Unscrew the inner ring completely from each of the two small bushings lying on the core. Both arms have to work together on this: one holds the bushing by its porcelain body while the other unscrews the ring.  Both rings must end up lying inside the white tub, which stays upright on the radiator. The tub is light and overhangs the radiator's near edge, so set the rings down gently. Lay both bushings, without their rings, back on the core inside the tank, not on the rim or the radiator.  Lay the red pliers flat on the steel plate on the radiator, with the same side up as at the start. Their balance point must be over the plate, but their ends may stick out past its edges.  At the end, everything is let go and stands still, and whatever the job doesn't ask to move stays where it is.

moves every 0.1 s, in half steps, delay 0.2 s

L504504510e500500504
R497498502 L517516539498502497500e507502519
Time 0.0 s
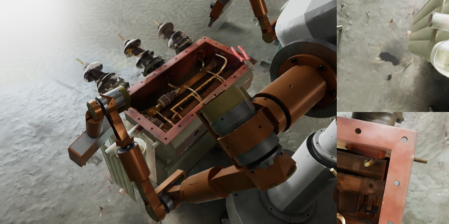C551 R562686552473595518553499585084e630683521 L442687356475596516553500585083e499684314

R497498502 L531530573494504494500e510500536
L546542601491504494500e516500549
L561550622490504495500e521498560
L577556636486506497500e526496569
L590556642485508502500e530494575
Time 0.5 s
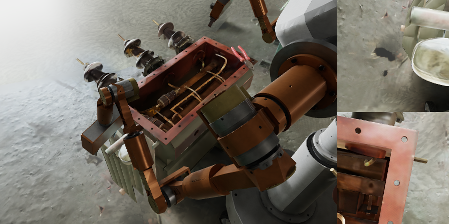C551 R562686552474595518553499585084e630683521 L450697375480598508554504584083e501684322

L601552640484510508500e534492578
L606544632487510513500e536488577
L604536622490510518500e538486573
L597530607493508519500e538484568
L589520593495508519500e536484562
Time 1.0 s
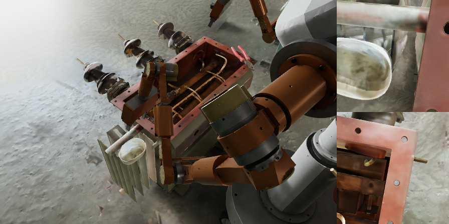C551 R562686552474595518553499585084e630683521 L475712410471596496558521579083e509682339

L574510577497508518500e532484551
L555504555500506514500e523488537
L534498533503504508500e515492521
L515496517e508496509
L507494507
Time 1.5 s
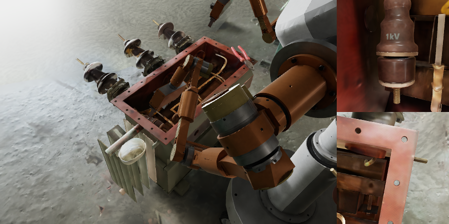C551 R562686552474595518553499585084e630683521 L492717427458591496559531575083e516679351

L506494506
L506494506
L506494506
L506492506
L504496502
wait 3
L494510501499500498469
L489520502497500499469
L488522503497500499489
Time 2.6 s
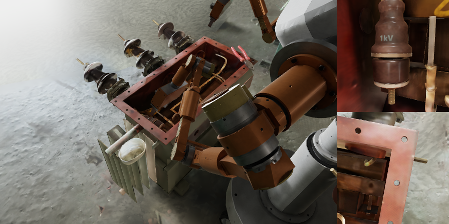C551 R562686552474595518553499585084e630683521 L491717427458590496558531575064e515679351

L487524501e476496496
L488522500e474496495
L488520500499500498491
L488524500499500498491
L488524500
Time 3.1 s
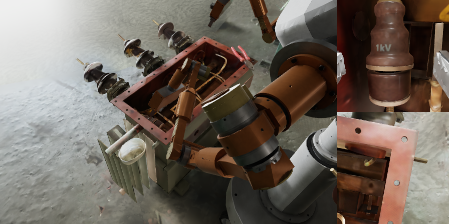C551 R562686552474595518553499585084e630683521 L489723428459591495559531575048e512678351

L487524498
L489526497
L489526497e481498493
L487524498e481496495
L490514499
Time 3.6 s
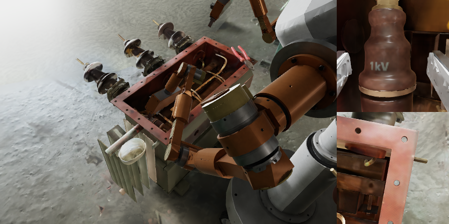C551 R562686552474595518553499585084e630683521 L485731428459591494559531575046e510678350

L493516500
L490524499
L489526497
L492520498
L494510499500500500460
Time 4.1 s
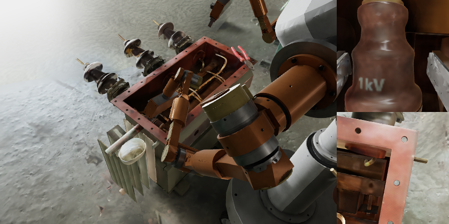C551 R562686552474595518553499585084e630683521 L483735428459591495559531575046e509678349

L498502501500500500460
L501500502500500500460
L501502502502500499460
L501502502502500499460
L515468505500502500490
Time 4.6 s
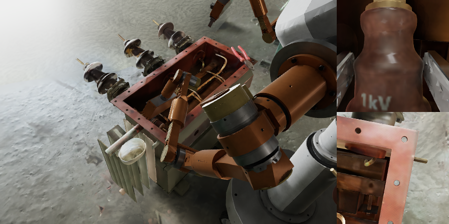C551 R562686552474595518553499585084e630683521 L481736427458591494558532575040e508678349

L530438507
L532438513498518501490
L531440530499532503490e480488513
L523454530500534504490e473486510
L518462529500534504490
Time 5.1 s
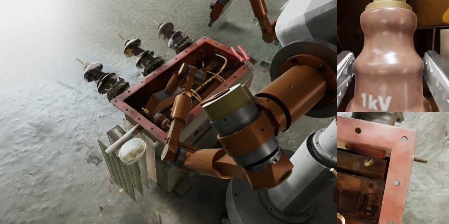C551 R562686552474595518553499585084e630683521 L489725430459591499568532567040e507677350

L518466529499534506490
L517466532500534504490
L519466531500534504490
L518466529500536504490
L509480518501520502490
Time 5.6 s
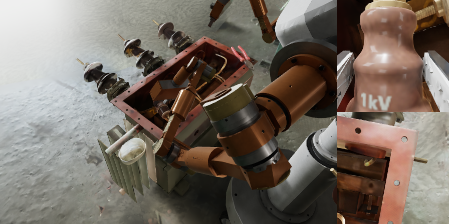C551 R562686552474595518553499585084e630683521 L494716438457589512584535541040e503675352

L500496504
hold
hold
hold
hold
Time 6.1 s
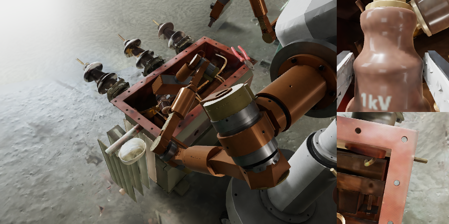C551 R562686552474595518553499585084e630683521 L495713441458589517587535533040e501673353

L507500512500506500490e500496507
L533504545500522500490e497484525
L564508585500540500490e495470548
L588510612500556500490e492454566
L602512623501566502490e491442576
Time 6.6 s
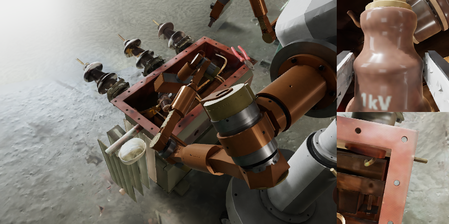C551 R562686552474595518553499585084e630683521 L502715450461589523592535518040e500669358

L605514623500568504490e495432583
L598514616500568507490e499422585
L581512605501564509490e501420582
L560508597503556508490e506420574
L537500586504546510490e508424563
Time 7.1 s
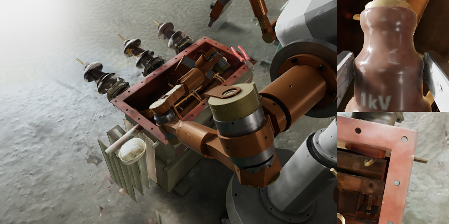C551 R562686552474595518553499585084e630683521 L529720481479588542583538460040e499653378

L519492573505536511490e511436552
L508492554505524508490e509450537
L501490535505514504490e504470521
L498494513e501490506
hold
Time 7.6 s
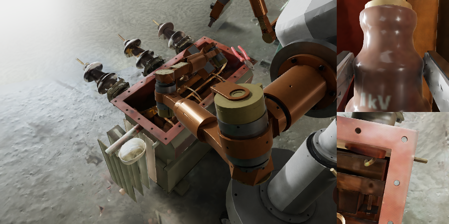C551 R562686552474595518553499585084e630683521 L534719498487586550565545439040e500638390

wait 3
R501500497e501500502
R504504495497504499500e510500505
R509510492493508500500e521500511
R514516484491512501500e530498514
R521520480490516499500e539498518
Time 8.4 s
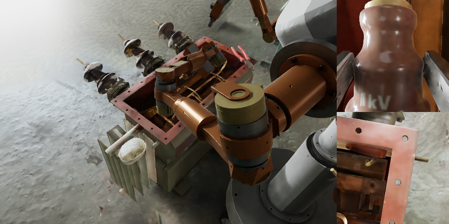C551 R563687551474595516557502582084e633683523 L534719498487585551564546439040e500637391

R527524476488518496500e545494524
R533528473485520495500e550492528
R538530470484522493500e555490527
R545530467482524490500e556488529
R551532464481524488500e557484528
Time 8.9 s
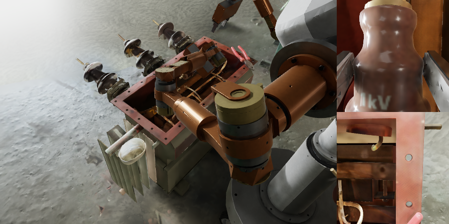C551 R570693544479597508571509570084e644681528 L534719498487585551564546439040e500637391

R553530465483526487500e558482530
R557528462484526486500e556480529
R559526466485524483500e552480527
R560522468485524483500e548478524
R555516471488524484500e544480522
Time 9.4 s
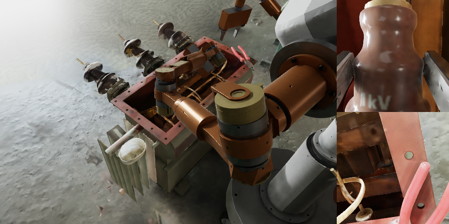C551 R584701535492600496587509548084e658677536 L534719498487585551564546439040e500637391

R551514473489520483500e536480520
R541512479492516486500e531484516
R531508485495512492500e523488511
R520504490497506495500e515492505
R507500496e504498502
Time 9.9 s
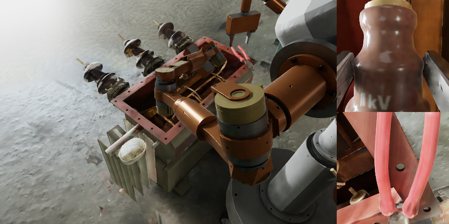C551 R597705528504599487595500530084e667672540 L533719498487585551564546439040e500637391

hold
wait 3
R502508499500502500494 L500512500
R502518496500502500494 L500526500
R503520493500502500500 L502530499
R504518495 L502528499
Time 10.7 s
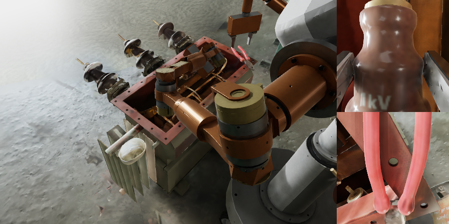C551 R598707528504599487596500529079e669672540 L533722498488585551565546439040e501639391

R503510498 L500516500
R501510497500502500500 L500516500
R501516497 L501524502
R502518496 L502528499498498501490
R502516496 L502528499
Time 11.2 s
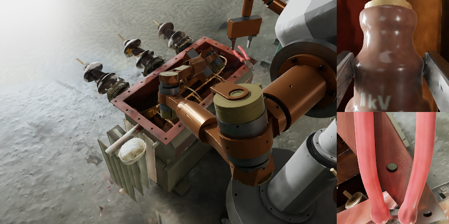C551 R598710527504599487596500527079e672672539 L533728498488585551564546439040e504641390

R501516497 L503526501
R501516497 L502528499
R502518496 L502528499
R501514497 L502522499
R502506499499500498460e501496506 L502510499500500500514
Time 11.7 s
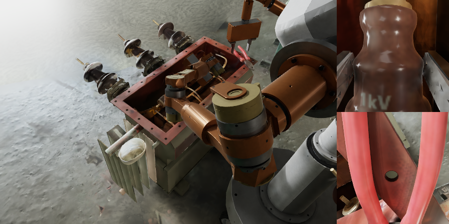C551 R598715526504599487596500527079e674672537 L534734499487585551565546439041e509644390

R500502500500500500460e501494509 L502504499500500500512
R500500500500500500460 L502502499500500500506
R502500499500500500460
R500500500500500500460
hold
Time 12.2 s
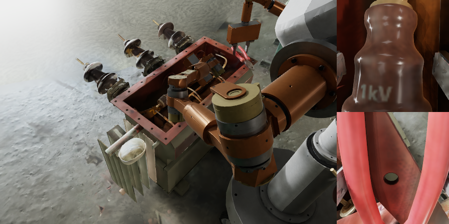C551 R599716525504599486596500528059e674672537 L534734500486585551563547439053e510644390

hold
R498466501 L503470482
R497430499 L506440464
R478424495495506508490 L486426455496500500500e420460493
R459430490490510514490 L468422452489500502500e420450496
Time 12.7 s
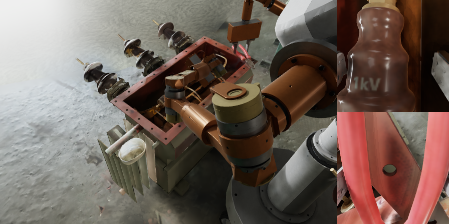C551 R599709525505599486596499527059e671673538 L537729495488585551564546438052e504642389

R449438489489512516490 L453420454488500503500
R442444486488514519490 L450422453486502504500
R444444485486514518490 L449424452486502504500
R443444484486514518490 L447426453487500506500
R441444485486514518490 L450424453486500504500
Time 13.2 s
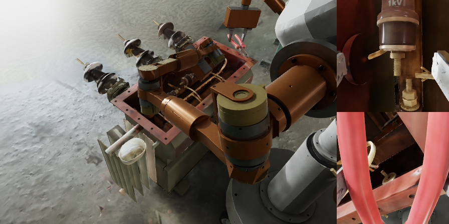C551 R585692523488596476598516515059e659675538 L526709482486590540562540432052e485630387

R441444485486514518490e457504499 L450424453486500504500
R441444485487514520490e461502501 L449424452486500504500
R442444486487514520490 L449424452486500504500
R441444485484514519490 L450424453486500504500
R441442485484514519490 L452424452486500504500
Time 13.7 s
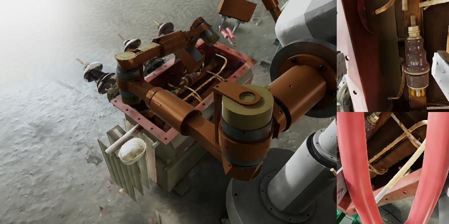C551 R570677519468589467594534498059e647677536 L513689468482595527560532427052e472616384

R443444484486516518490e464498499 L450422453486500504500
R443444484486516518490e469496503 L450424453486500504500
R444444485487514520490 L452424452486500504500
R443442488487514520490 L451424451486500504500
R467466492492506510490 L471456473492500503500
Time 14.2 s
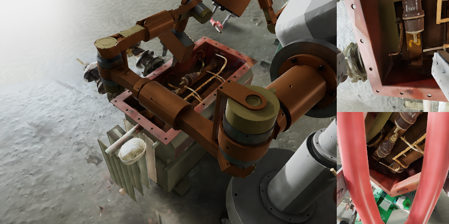C551 R554662515447576462585549479059e637678534 L500668455479597514559524423052e464603380

R492492498e500494512 L492488495
Re512496511
hold
hold
R492504495497504499490e497504492
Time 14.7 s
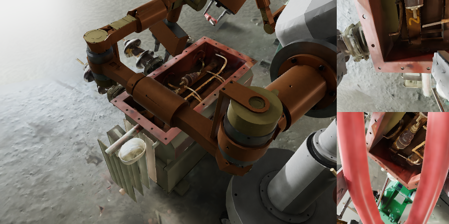C551 R550658513443572460582552475059e633679532 L495662451477597511560522423052e460597377

R475520487493512497490e494514471
R454540475487520494490e489524444
R438558461482526490490e485532420
R430572447481530488490e484534399
R427580435480534487490e486534382
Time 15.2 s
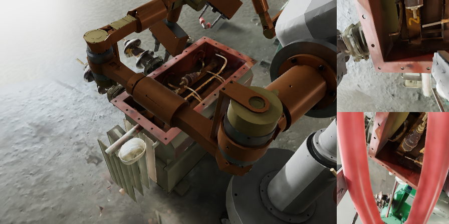C551 R541666509440571463579545459059e631683521 L495662451477597511559522423052e460597377

R431584423482534486490e488528371
R438582416484532486490e492520369
R448574412489530486490e495510374
R458562413493524488490e497502384
R470546425495520492490e500498401
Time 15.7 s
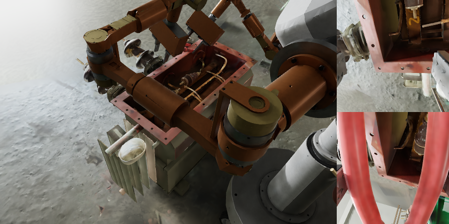C551 R523688490440575472565527429059e627689491 L495662451477597511559522423052e460597377

R481532439497514495490e501494426
R488518465498506497490e500496458
R496506486e498498485
hold
hold
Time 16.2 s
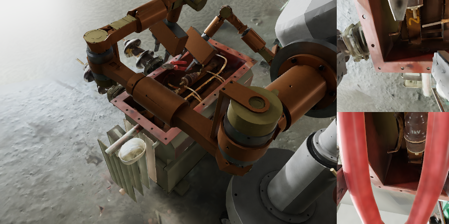C551 R518696476441577476559521422059e627689473 L495662451477597511559522423052e462597378

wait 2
L519524523e518506517
L555566562e556516552
L562572565502502499500e564518557
L535536530e531508528
L509508504
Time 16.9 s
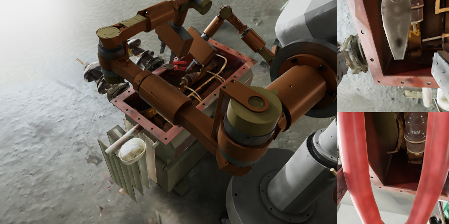C551 R518696476441577476559521422059e627689473 L505673461479597511558522422052e467599383

hold
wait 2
L498510504500500500494
L494522506500500500494
L494526506
L494528506
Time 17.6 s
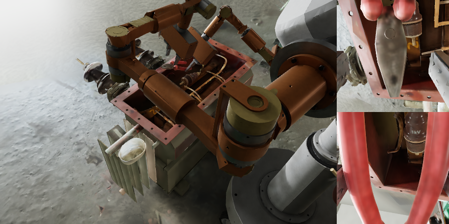C551 R518696476441577476559521422059e627689473 L505675462478597511558522422048e471601386

L496518505
L497518502
L495524503
L495526503
L498514501500500500460
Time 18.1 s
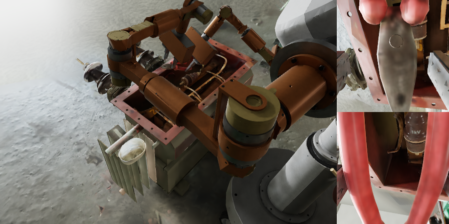C551 R518696476441577476559521422059e627689473 L503681463478597511559522422047e471604386

L500504500500500500460
L500500500500500500472
L500500500500500500472
L500500500500500500472
R500500500503500501516
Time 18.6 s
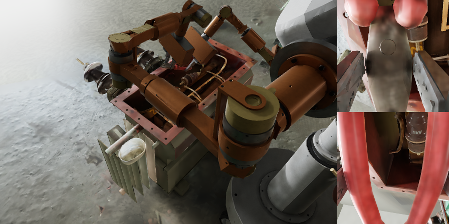C551 R518696477441577477558520421059e627689473 L503683463479597511559522422029e471605386

R500500500503500501516
R500500500500500500509
hold
hold
hold
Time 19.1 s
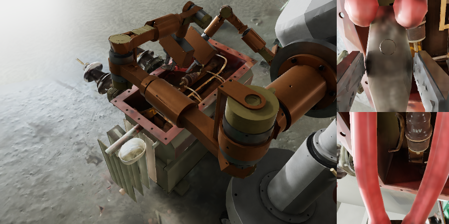C551 R518695476440577477559523422075e626688473 L503685462479597510558521421029e471605386

R509470504 L500482500
R519440507 L500464500
R521430508 L498458501
R521430511 L498458501
R510460505 L498476501
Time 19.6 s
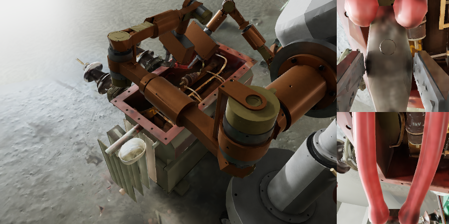C551 R522684477440577477559522422075e622688474 L503678463479597510559521422029e471603386

R501490502 L500494500
hold
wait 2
L497502499499500498490e498506497
L493508497499500491490e489522486
L485516495500502481490e475542471
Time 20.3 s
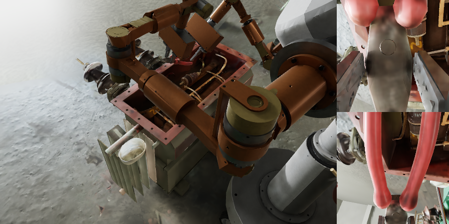C551 R522680478440576477558523422075e619687475 L504676463480597511558521421029e469603385

L469524488499502472490e465562451
L455534481501502467490e460580435
L434546470503500463490e459592419
L417554457505498462490e462600404
L399564440507496463490e466602389
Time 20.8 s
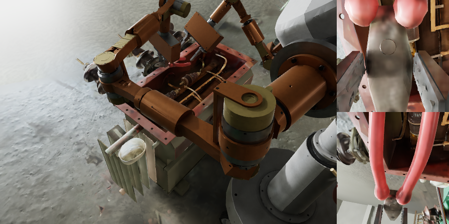C551 R522680478440576477558523422075e619687475 L493681460505599513560507420029e462618371

L386572422510494463490e474602375
L370580400510488468490e482596365
L367586380512486474490e491584360
L367584366513486480490e499572357
L377580355512486485490e506558365
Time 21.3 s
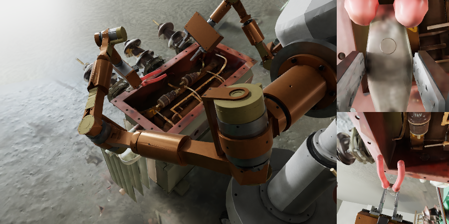C551 R522680478440576477558523422075e619687475 L460700437533591524565496424029e456642339

L388572350511486491490e510542372
L405558361508488495490e511530389
L422544379506490499490e512518410
L448532408504492500490e510512433
L472518444e506506461
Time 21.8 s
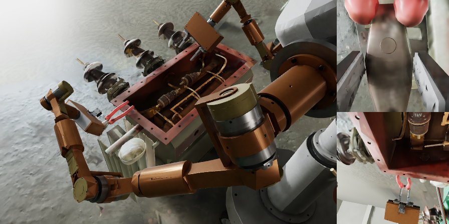C551 R522680478440576477558523422075e619687475 L431718399536586536573498432029e457654309

L490506480e502502485
hold
hold
hold
hold
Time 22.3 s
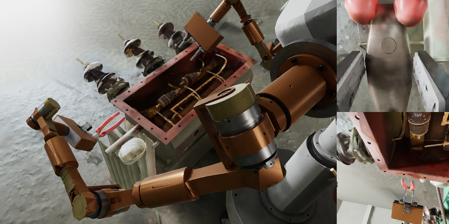C551 R522680478440576477558523422075e619687474 L428720392536585537574498433029e458655302

R494510499501502497500e500500496
R479538492503504493500e499498484
R463574485509504488500e498496471
R456604475516504481500e496494460
R459622464524502478500e498492454
R465624456530496479500e500492451
R475618452532492483500e500490451
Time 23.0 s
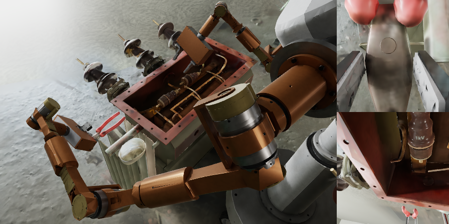C551 R514702474451586489558524422075e618686467 L428720392536585538574498433029e458655302

R484600456531488485500e502492458
R488572462527488490500e501492467
R494540475517492497500e502496480
R499514491506496499500e503498493
hold
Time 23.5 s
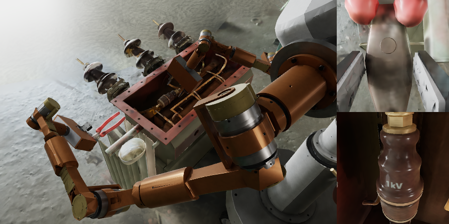C551 R509725463461592508568535436075e618684458 L428720392536585538574498433029e458655302

hold
hold
hold
R497506499500500500479 L500512500498498504490
R492514498500500500479 L503524501494496509490
R492518498498500501494 L504528500491496508490
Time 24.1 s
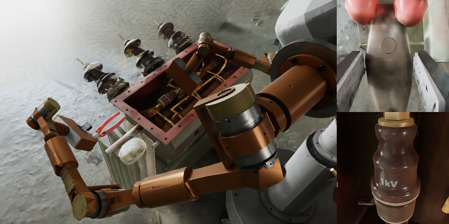C551 R509726463461592508568535436060e618684458 L428721393534586537574499433029e458655302

R492516498e499506524 L503528498491496508490
R493514500e495508526 L508524505494496506490
R493514504 L512522511497498502490
R494514501 L513522513497500502490
R494516501 L513520513498500504490
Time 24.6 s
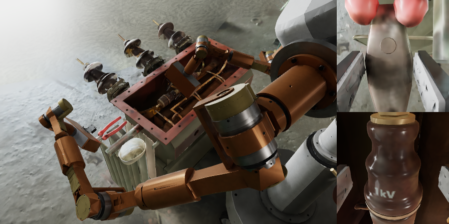C551 R507730463461592508568535436055e618684461 L429728393528590533577499436029e460657302

R494516501 L515520512498498504490
R494510501 L511516510
R494510501 L510516508
R494514501e496504517 L511520510
R494516501e496504517 L512524511
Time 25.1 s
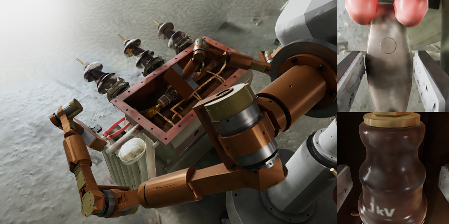C551 R505734463461592508569535436055e617685462 L432732397526591531577500436029e462659305

R497508502500500500460 L507514507498500501515
R499500498500500500460 L500502500498500501515
R498500501500500500460 L500500500500500500508
R498500501500500500460
R500500500500500500460
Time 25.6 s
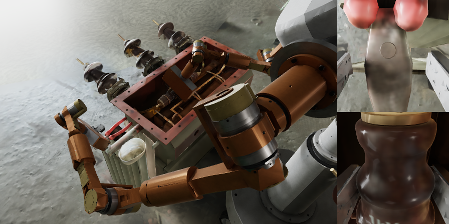C551 R504736463460591508568535436040e616685463 L434735399526591532577500436044e462660306

hold
R514468496 L497468495
R526438493 L494432490
R511430484494498509490 L510416501507502500500
R488428472490494518490 L528412511513504502500
R473436467486492523490 L542416519518506503500
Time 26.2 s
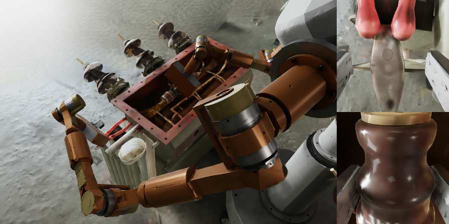C551 R508726462459591506569535436040e618685463 L435723399526591534577502436044e461658303

R463442467484492524490 L551420522520506502500
R462444465484492524490 L555422525520506502500
R460444466484492527490e504504514 L556424526521506503500
R459442464484492527490e502504518 L555424525521506503500
R460442466484492524490 L555424525520506502500
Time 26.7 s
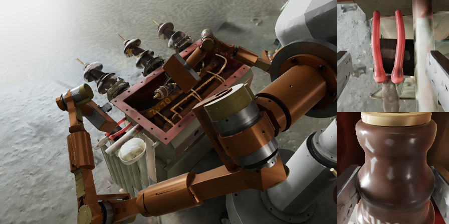C551 R498710452440579489565541436040e620685462 L449700406526583549573516433044e462658296

R463444467484492524490 L556422526520506502500
R462442465484492527490 L555422525520504502500
R462442465484492527490 L555422525520504502500
R460442466484492524490 L556422526521506503500
R460442466484492524490 L555422527521506503500
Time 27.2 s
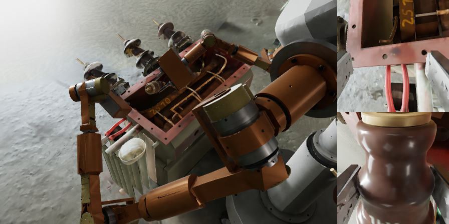C551 R488696443424560474560546434040e620686465 L463678413527573562569530434044e463659294

R462440465483492525490 L556422526521506503500
R479466482490494514490 L532456513511504503500
R494492499 L507490503
hold
hold
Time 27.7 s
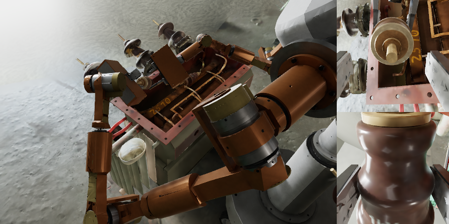C551 R481686436419545463557548433040e618686467 L474664418529565570566540436044e464661295

hold
hold
L503508508501500497492
L504518514501500497492
L505524516
L507522515502502499500
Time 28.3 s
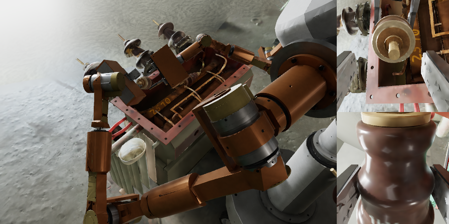C551 R481685437418545463557548433040e618686467 L474665419529565571566540437037e465661296

L506522513
L503520512
L506516513
L506512513
L506510513
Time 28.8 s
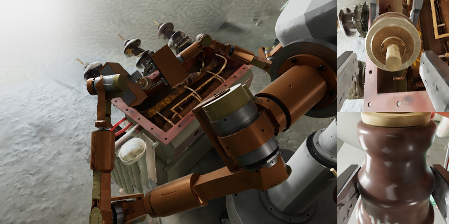C551 R481685437418545463557548433040e618686467 L475671423530564571566540436037e467664298

L505510511
L504508510
L504508510
L505508508
L503504505
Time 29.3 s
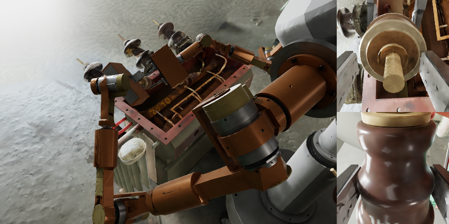C551 R481685437418545463557548433040e618686467 L476673426530564571566540436037e468665300

L501502502502500499463
L500500500502500499463
L500500500500500500477
L500500500500500500477
L500500500500500500477
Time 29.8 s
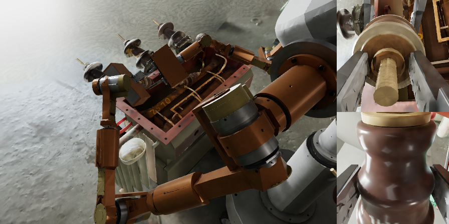C551 R480685437418545464556548433040e618686467 L477674426530564571566540436023e469665300

L493488485
L489474471
L493484481486470466490
L495496496472438432490
L498500501468434426490
L500500500468434426490
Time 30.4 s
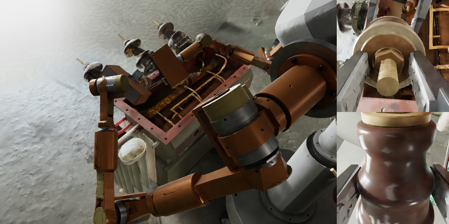C551 R480684435418543462556548433040e617686467 L477671423531563571586513451023e470667300

L500500500470432425490e535530526
L500500500471432426490e536530527
L499500498468434426490
L500500500468434426490
L501498502471432426490
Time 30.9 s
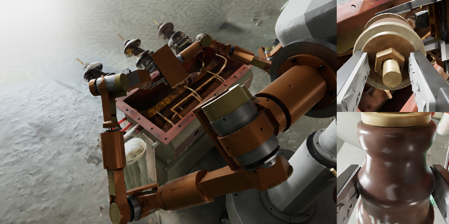C551 R480685437418545463556548433040e618686467 L475671422530564571578441520023e478673306

L503500501471434426490
L503500501470434425490
L501500502470434425490
L501500502470434425490
L501500502468434426490
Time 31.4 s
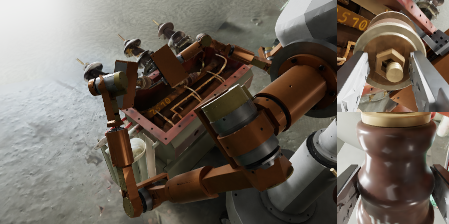C551 R480685437418545463556548432040e618686467 L476671423529564571493427568023e485678314

L501498502468434426490
L501498502470432425490
L501500502471432426490
L503500501471434426490
L500498500482464459490
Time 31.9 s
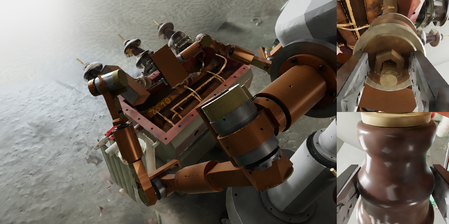C551 R481685436418545463557548433040e618686467 L476672423529564571414486549023e494681323

L501498502497496495490e512500519
Le509502511
hold
L489476474
L476452446
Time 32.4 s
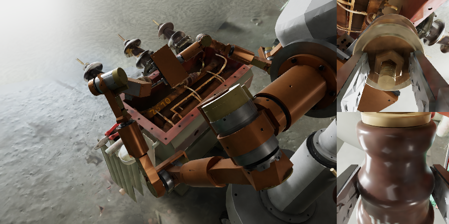C551 R481685436418545463556548433040e618686467 L476672423530565570407505535023e497682329

L471444438
L472446440e470486509
L484468467e489492516
L497490495
hold
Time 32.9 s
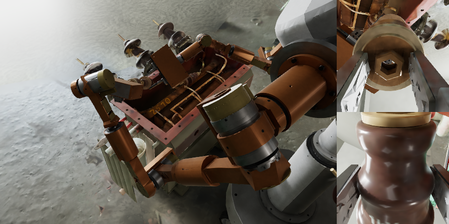C551 R481685436418545463556548433040e618686467 L469659409529565570406504535023e491679328

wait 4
R506522506503502493490e501500497
R519576526512504474490e497498495
R541634555523508450490e488496496
R567660581528516438490e486494497
R583646592527520436490e486494497
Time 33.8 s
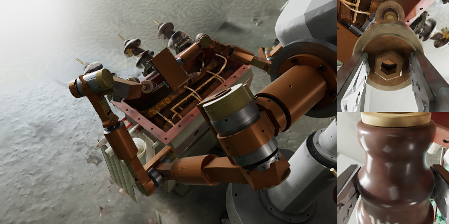C551 R488706445432569474565540435040e616685466 L470659409529565570406504535023e490679329

R584612587524520443490e485494495
R557562558516514464490e491496496
R520520521504506488490e497498499
hold
hold
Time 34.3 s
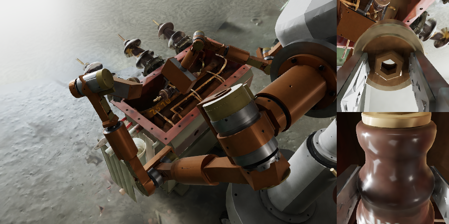C551 R502726461458590493568526431040e614685466 L470659409529565570406504535023e490679329

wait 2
L500526500492502503490e501500497
L499592498470512509490e499500491
L498662482446524519490e497498488
L499698453430532524490e497500483
L497694427426536525490e497498483
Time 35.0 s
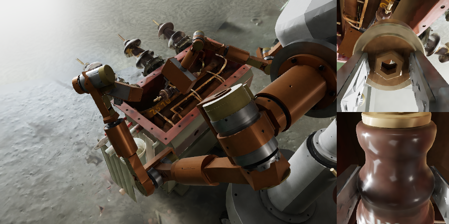C551 R502726461458590492568526431040e614685466 L470678409530580552410505543023e490679328

L493654417435532521490e499500487
L494592440459520514490e499500491
L500532477484508505490e500500496
L500504496
hold
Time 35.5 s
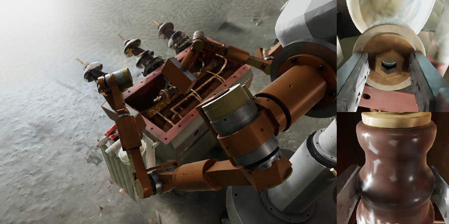C551 R502726461458590492568526431040e614685466 L470712393522597503420517558023e490679325

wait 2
R500510500 L500510493498500513490
R500522500 L502520485496500524490
R501518502 L504516488498500515490
R501516502 L504518488497500511490
R500518500 L503524489498498515490
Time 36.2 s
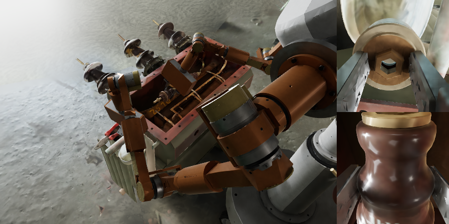C551 R502728460458590492568526431040e615685466 L470715391512599501420509559023e492680322

R502520499 L501524490497498518490
R500516500 L504520491496500512490
R500512500 L502520496
R500510500 L500526500
R500510500 L500528500
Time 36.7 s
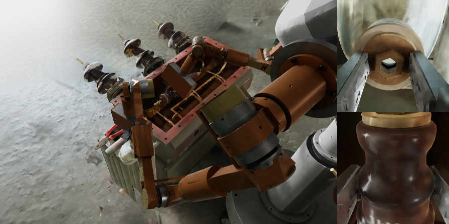C551 R502733461458590492568526431040e616685466 L470720390500600500418500558023e495682318

R500512500 L502526499
R500512500 L503526501
R500514500 L504526502
R500512500 L504520502
R503504501501500502514 L503508501500500500514
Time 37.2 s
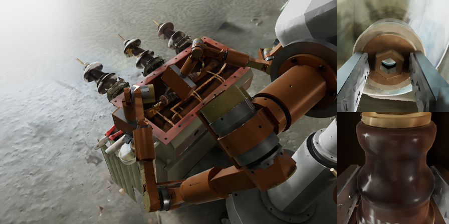C551 R502736460457590492568526431040e616685466 L470727390500600500418500557023e496683316

R501500502501500502512 L502500499500500500511
R500502500500500500507 L500500500500500500505
hold
hold
hold
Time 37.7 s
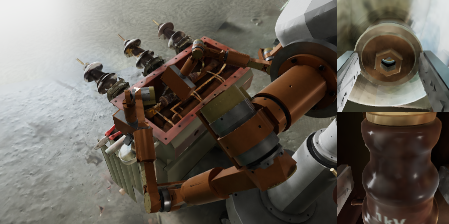C551 R501736460456589493567527431053e617686466 L470728390500600499418500557035e496683316

hold
R507486500 L499482503
R513474502 L499466503501500497500
R518462503 L491458508499500491500
R522456505 L481452519498500485500
R524452504 L477450524498498482500
R524450504 L474450526500498481500
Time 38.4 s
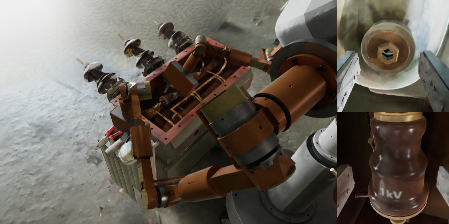C551 R505728461456589492567527431052e618686466 L468720391506600498418506557035e493681320

R514472503 L484472517500500488500
R503494501 L494492506
hold
hold
hold
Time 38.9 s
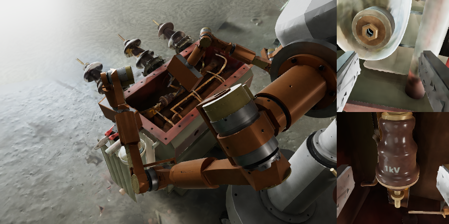C551 R508721461456589493567527431052e620686465 L464713394514599498418513556035e487677328

R508502509503500498500e500500500
R524502532514500492500e501500497
R547500560523504484500e502498492
R568496580528508478500e504498488
R584490589531512474500e509498488
R590484588531514474500e509498488
R588480577526514474500e507500489
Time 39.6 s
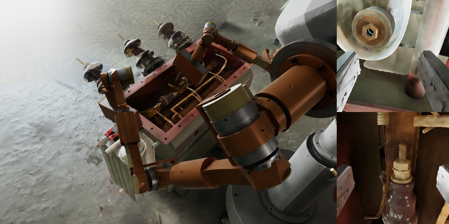C551 R523721479472595515568531434052e620686464 L464713394514599498418513556035e487677328

R574480558518514479500e506498491
R547486534511510488500e504500495
R516494511504504495500e502500499
hold
hold
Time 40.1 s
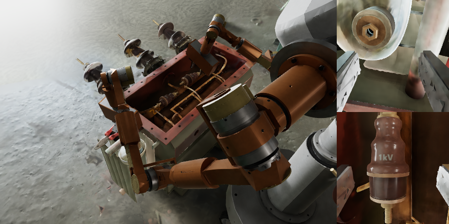C551 R539717492489594531566530432052e622686462 L464713394514599498418513556035e487677327

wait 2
R498506504498498501500 L500500500507546500500
R495512508498498504500 L500500500513592499500
R494516509 L500500500515602498500
R495520510497500502500 L497500499516602499500
R493522511495500503500e509508530 L497500499516598499500
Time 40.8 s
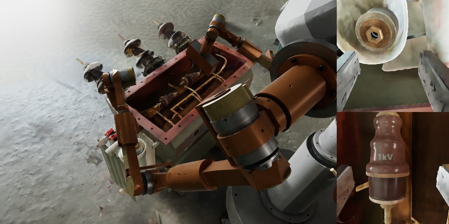C551 R538719492487595530567530432052e623686463 L466714394515599497462508592035e482674324

R494524513496500505500e511510533 L496500498513594499500
R495514510 L496498498509558499500
R495516508 L497498499509556499500
R495524508 L500500500512584497500
R499516506 L499500498509558499500
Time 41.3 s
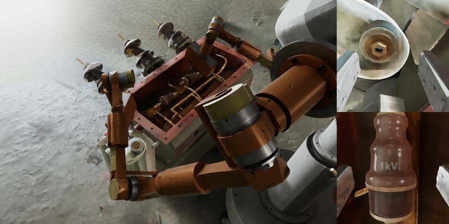C551 R536724495485595527566530432052e625687467 L466714394515599498539496592035e473669318

R497516507 L497500499509560499500
R495524508 L498500501513588499500
R499518506 L497498499509556499500
R498516504 L497498499509560499500
R496520505 L498500501515594498500
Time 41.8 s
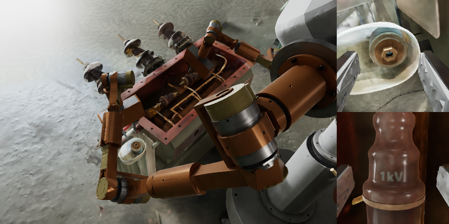C551 R535730497484595527566530432052e625688468 L466714394516599498590486541035e466663315

R497520507 L497500499516600499500
R499516506 L497498499516600499500
R498514504 L500498500515602498500
R498512504 L498498501515602498500
R499512503 L497500499515600498500
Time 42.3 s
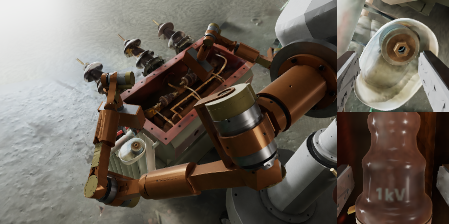C551 R534734498485595527566530432052e626688469 L466714394516599498587484454035e461657313

R499512503 L497500499516600499500
R499506503498500501460 L498498501509554499500
R498500501498500501460 L498498501500510500500
R500500500500500500461
R500500500500500500461
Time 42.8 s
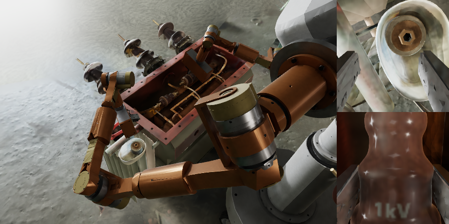C551 R534736498484595526566530432040e626688470 L465714394516599497541491409035e457653313

R500500500500500500461
R504470491 L509480511
R510438482 L517458520
R495430465494498509490 L527444540512498497500
R470428448489496516490 L538438557522496494500
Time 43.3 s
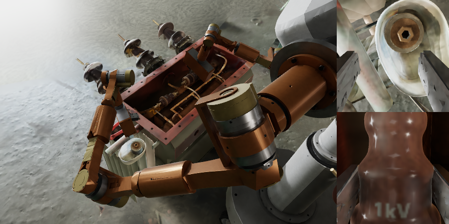C551 R536731497486595526566529431040e626688469 L466710396516599496541490409035e456652315

R457436442487494520490 L541440562525496491500
R449444440483494522490e488496491 L542442568529496489500
R448446438481494523490e488496496 L542442568531496490500
R446446439483494525490 L544442567531496490500
R448446438483494525490 L544442567530494488500
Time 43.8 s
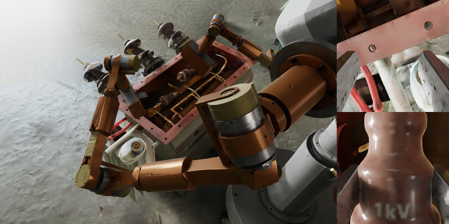C551 R523713480464593510564532430040e622686463 L478691415524594525545512412035e458654319

R448446436483494525490 L543444565530494488500
R448446438483494525490e490498499 L543444565530496491500
R448444438483494525490e488500507 L541442566530496491500
R447444437483492525490 L542442568530496488500
R448446438481492523490 L544442567530496488500
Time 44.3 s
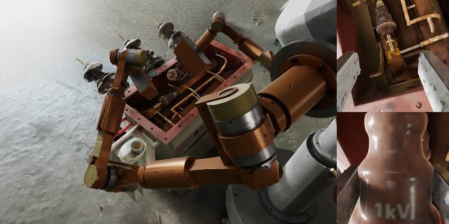C551 R510700465445584495560535428040e620685460 L489677432530582549551530419035e461657322

R471470464490496514490 L525468536517498494500
R493492493e498502508 L507494507
Re498504513
hold
hold
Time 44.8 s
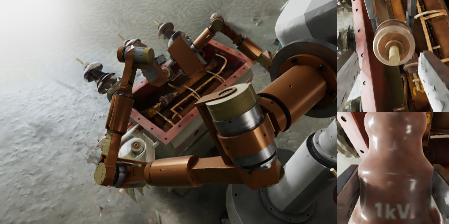C551 R503693457437577487559535427040e619684459 L495669441534572561554538425035e465661325

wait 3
L502510503
L504522510
L504524514
L503524512502500499500
L505522511
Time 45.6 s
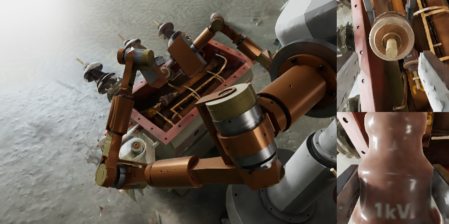C551 R503693457437577486559535427040e619685460 L494673442533572561554538425035e466662324

L504522510501500497500
L503514508
L504512507
L506512510
L506512510
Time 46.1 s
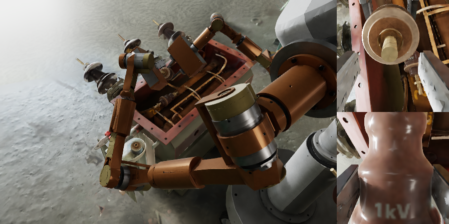C551 R503693457437577486559535427040e619685460 L495678445534571561555538425035e469664325

L506512510
L505510508
L505508508
L504508507
L503506505
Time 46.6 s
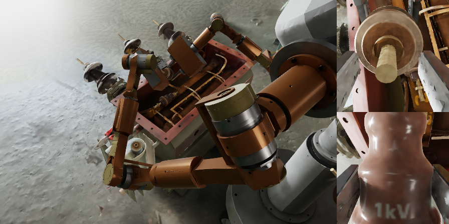C551 R503693457437577486559535427040e619685460 L497681447534571561555538425035e470665326

L501502502500500500465
L500500500500500500465
L500500500500500500477
L500500500500500500477
L500500500500500500477
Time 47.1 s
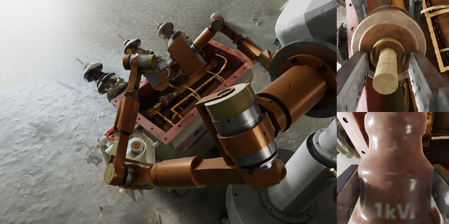C551 R503693457437577486559535427040e619685460 L497682448534571561555538425023e471666326

L493486488
L487472475
L493482485484466470490
L498496497468432440490
L500500500464426435490
L503500501464426435490
L503500501464426435490
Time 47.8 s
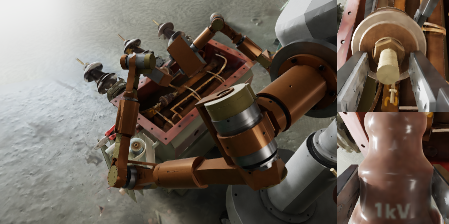C551 R503691456436575485559535427040e619684460 L497679445536571561587498451023e475668327

L503500501464426435490
L501500502463426436490
L503500501463426436490
L501500502464426435490
L501500502464426435490
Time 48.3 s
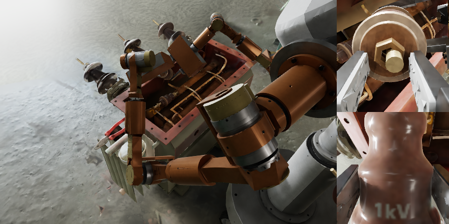C551 R503693457437576487558535426040e619685460 L497678445535571561567435536023e488675334

L501500502465426437490
L500500500465426437490
L500500500464426435490
L501500502464426435490
L499500503463426436490
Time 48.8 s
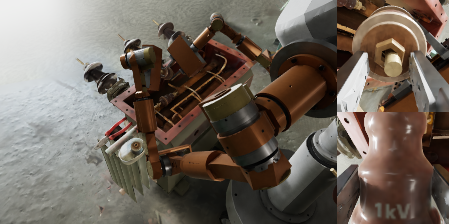C551 R503693457437576487558535426040e619685460 L498677445536570562488438577023e501679342

L498500501463426436490
L500498500464424435490
L500500500463424436490e533500522
L500502500478460464490e506500506
L499502498497494495490
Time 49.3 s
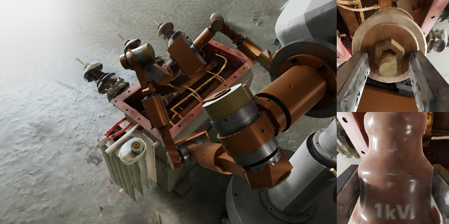C551 R503693457437577486559535427040e619685460 L498677446535570562413499550023e513680350

hold
hold
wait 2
L486474478
L473448453
L469440446
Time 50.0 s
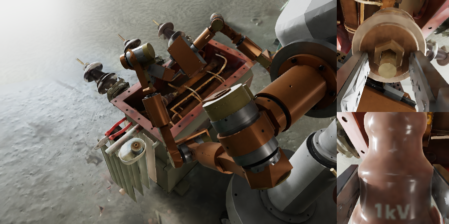C551 R503693456437576485560535428040e619685460 L497676444536570561412503548023e511679351

L469438451e446486496
L483464473e464490494
L493492493
hold
hold
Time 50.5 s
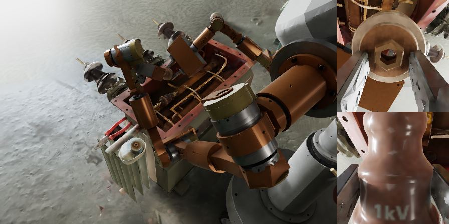C551 R503693457437576486559535427040e619685460 L489665433534571561411502546023e503677350

hold
R510520520507502493490e501500502
R538568568520506476490e504502507
R575614618534510456490e509506511
R610630651541514444490e512506516
R629614651539514441490e513506518
R623580622530514446490e509506515
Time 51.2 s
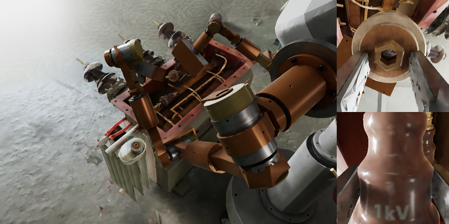C551 R519713479462592509564533431040e620685462 L489665433534571561412502547023e503677350

R582544576518510465490e505504508
R531514528507502489490e504502502
R505502504
hold
hold
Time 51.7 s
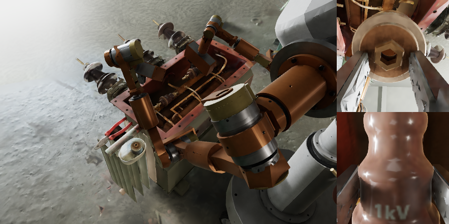C551 R537724497488596525567526431040e622686464 L489665433534571561412502547023e502678347

hold
L482534478491500508490e490506480
L441620416463502528490e467516424
L401698336435508547490e444522365
L379716271418514553490e441516332
L392672261421516544490e451502345
L430600330446512527490e470496394
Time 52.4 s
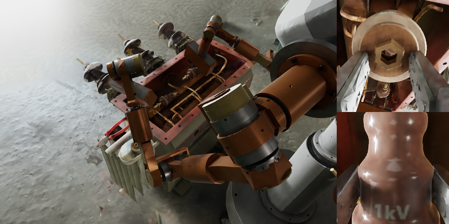C551 R537724497488596525567526431040e622686464 L472700403512596524416497554023e496680330

L473536430479506511490e488496458
L495504489
hold
hold
hold
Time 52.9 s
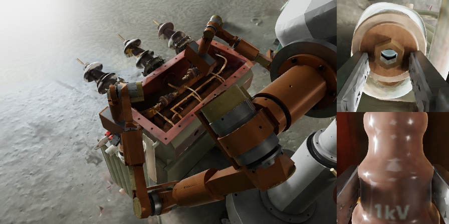C551 R537724497488596525567526431040e622686464 L462713380500600499419500558023e490680311

R500508500 L498512504
R499516498 L496524505
R501518497499502498490 L498526504
R500518500e503504517 L498526504
R500514500e505506520 L498520504
R501516502 L498522501
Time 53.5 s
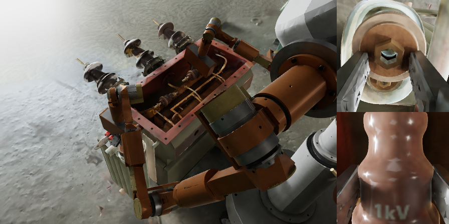C551 R536728496489596524568525431040e623687465 L461718381500600500419500559023e491680311

R500520500 L500526500
R500522500 L502528499
R500518500 L500522500
R500518500 L501522502
R500520500e507504515 L504526502
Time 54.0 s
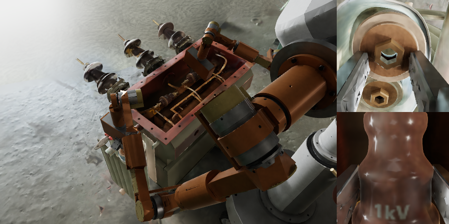C551 R537733497489596524568525431040e624687467 L461724381500600500419500559023e492681309

R500514500e505504516 L504520502
R501504502500500500514 L503508501499500498514
R500500500500500500512 L500500500497500499511
R500500500500500500507
hold
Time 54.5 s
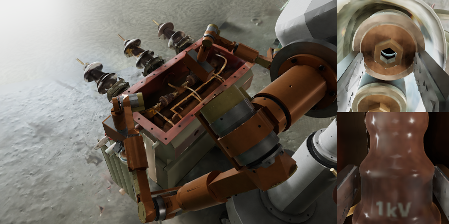C551 R536735497488596524568526431054e625688469 L462728382500600499419501559036e493682309

hold
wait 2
R502486496 L500484500
R503472493 L498466501501500497500
R505460490 L489456512501498490500
R506452487 L481452519499498487500
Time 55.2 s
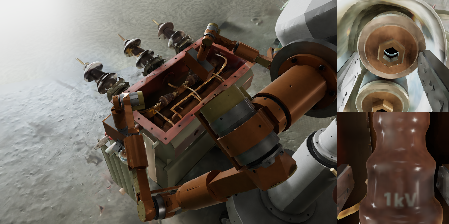C551 R537732497488596525567526430053e625688468 L462725382501600498419502559035e491681312

R505448485500500500517 L476450522499500484535
R505448485500500500517 L475452525497500480535
R502470492 L484472517498500489515
R501492497 L495490508
hold
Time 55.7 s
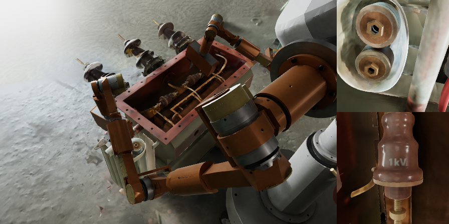C551 R538720493488596525567526430069e622687466 L456713387514599498419513558070e484676321

hold
hold
hold
hold
hold
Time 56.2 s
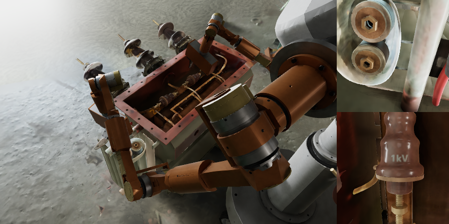C551 R538720493488596525567526431069e622687466 L456713387514599498419513558070e483676322

hold
hold
hold
hold
hold
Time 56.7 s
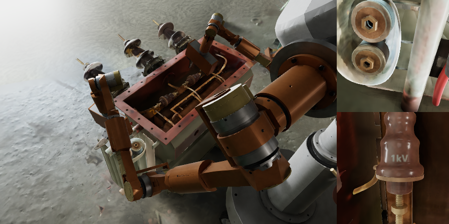C551 R538720493488596525567526431069e622687466 L456713387514599498419513558070e483676322

hold
hold
hold
hold
hold
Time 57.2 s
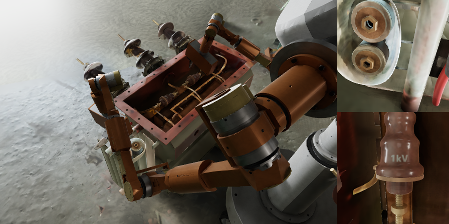C551 R538720493488596525567526431069e622687466 L456713387514599498419513558070e483676322

done
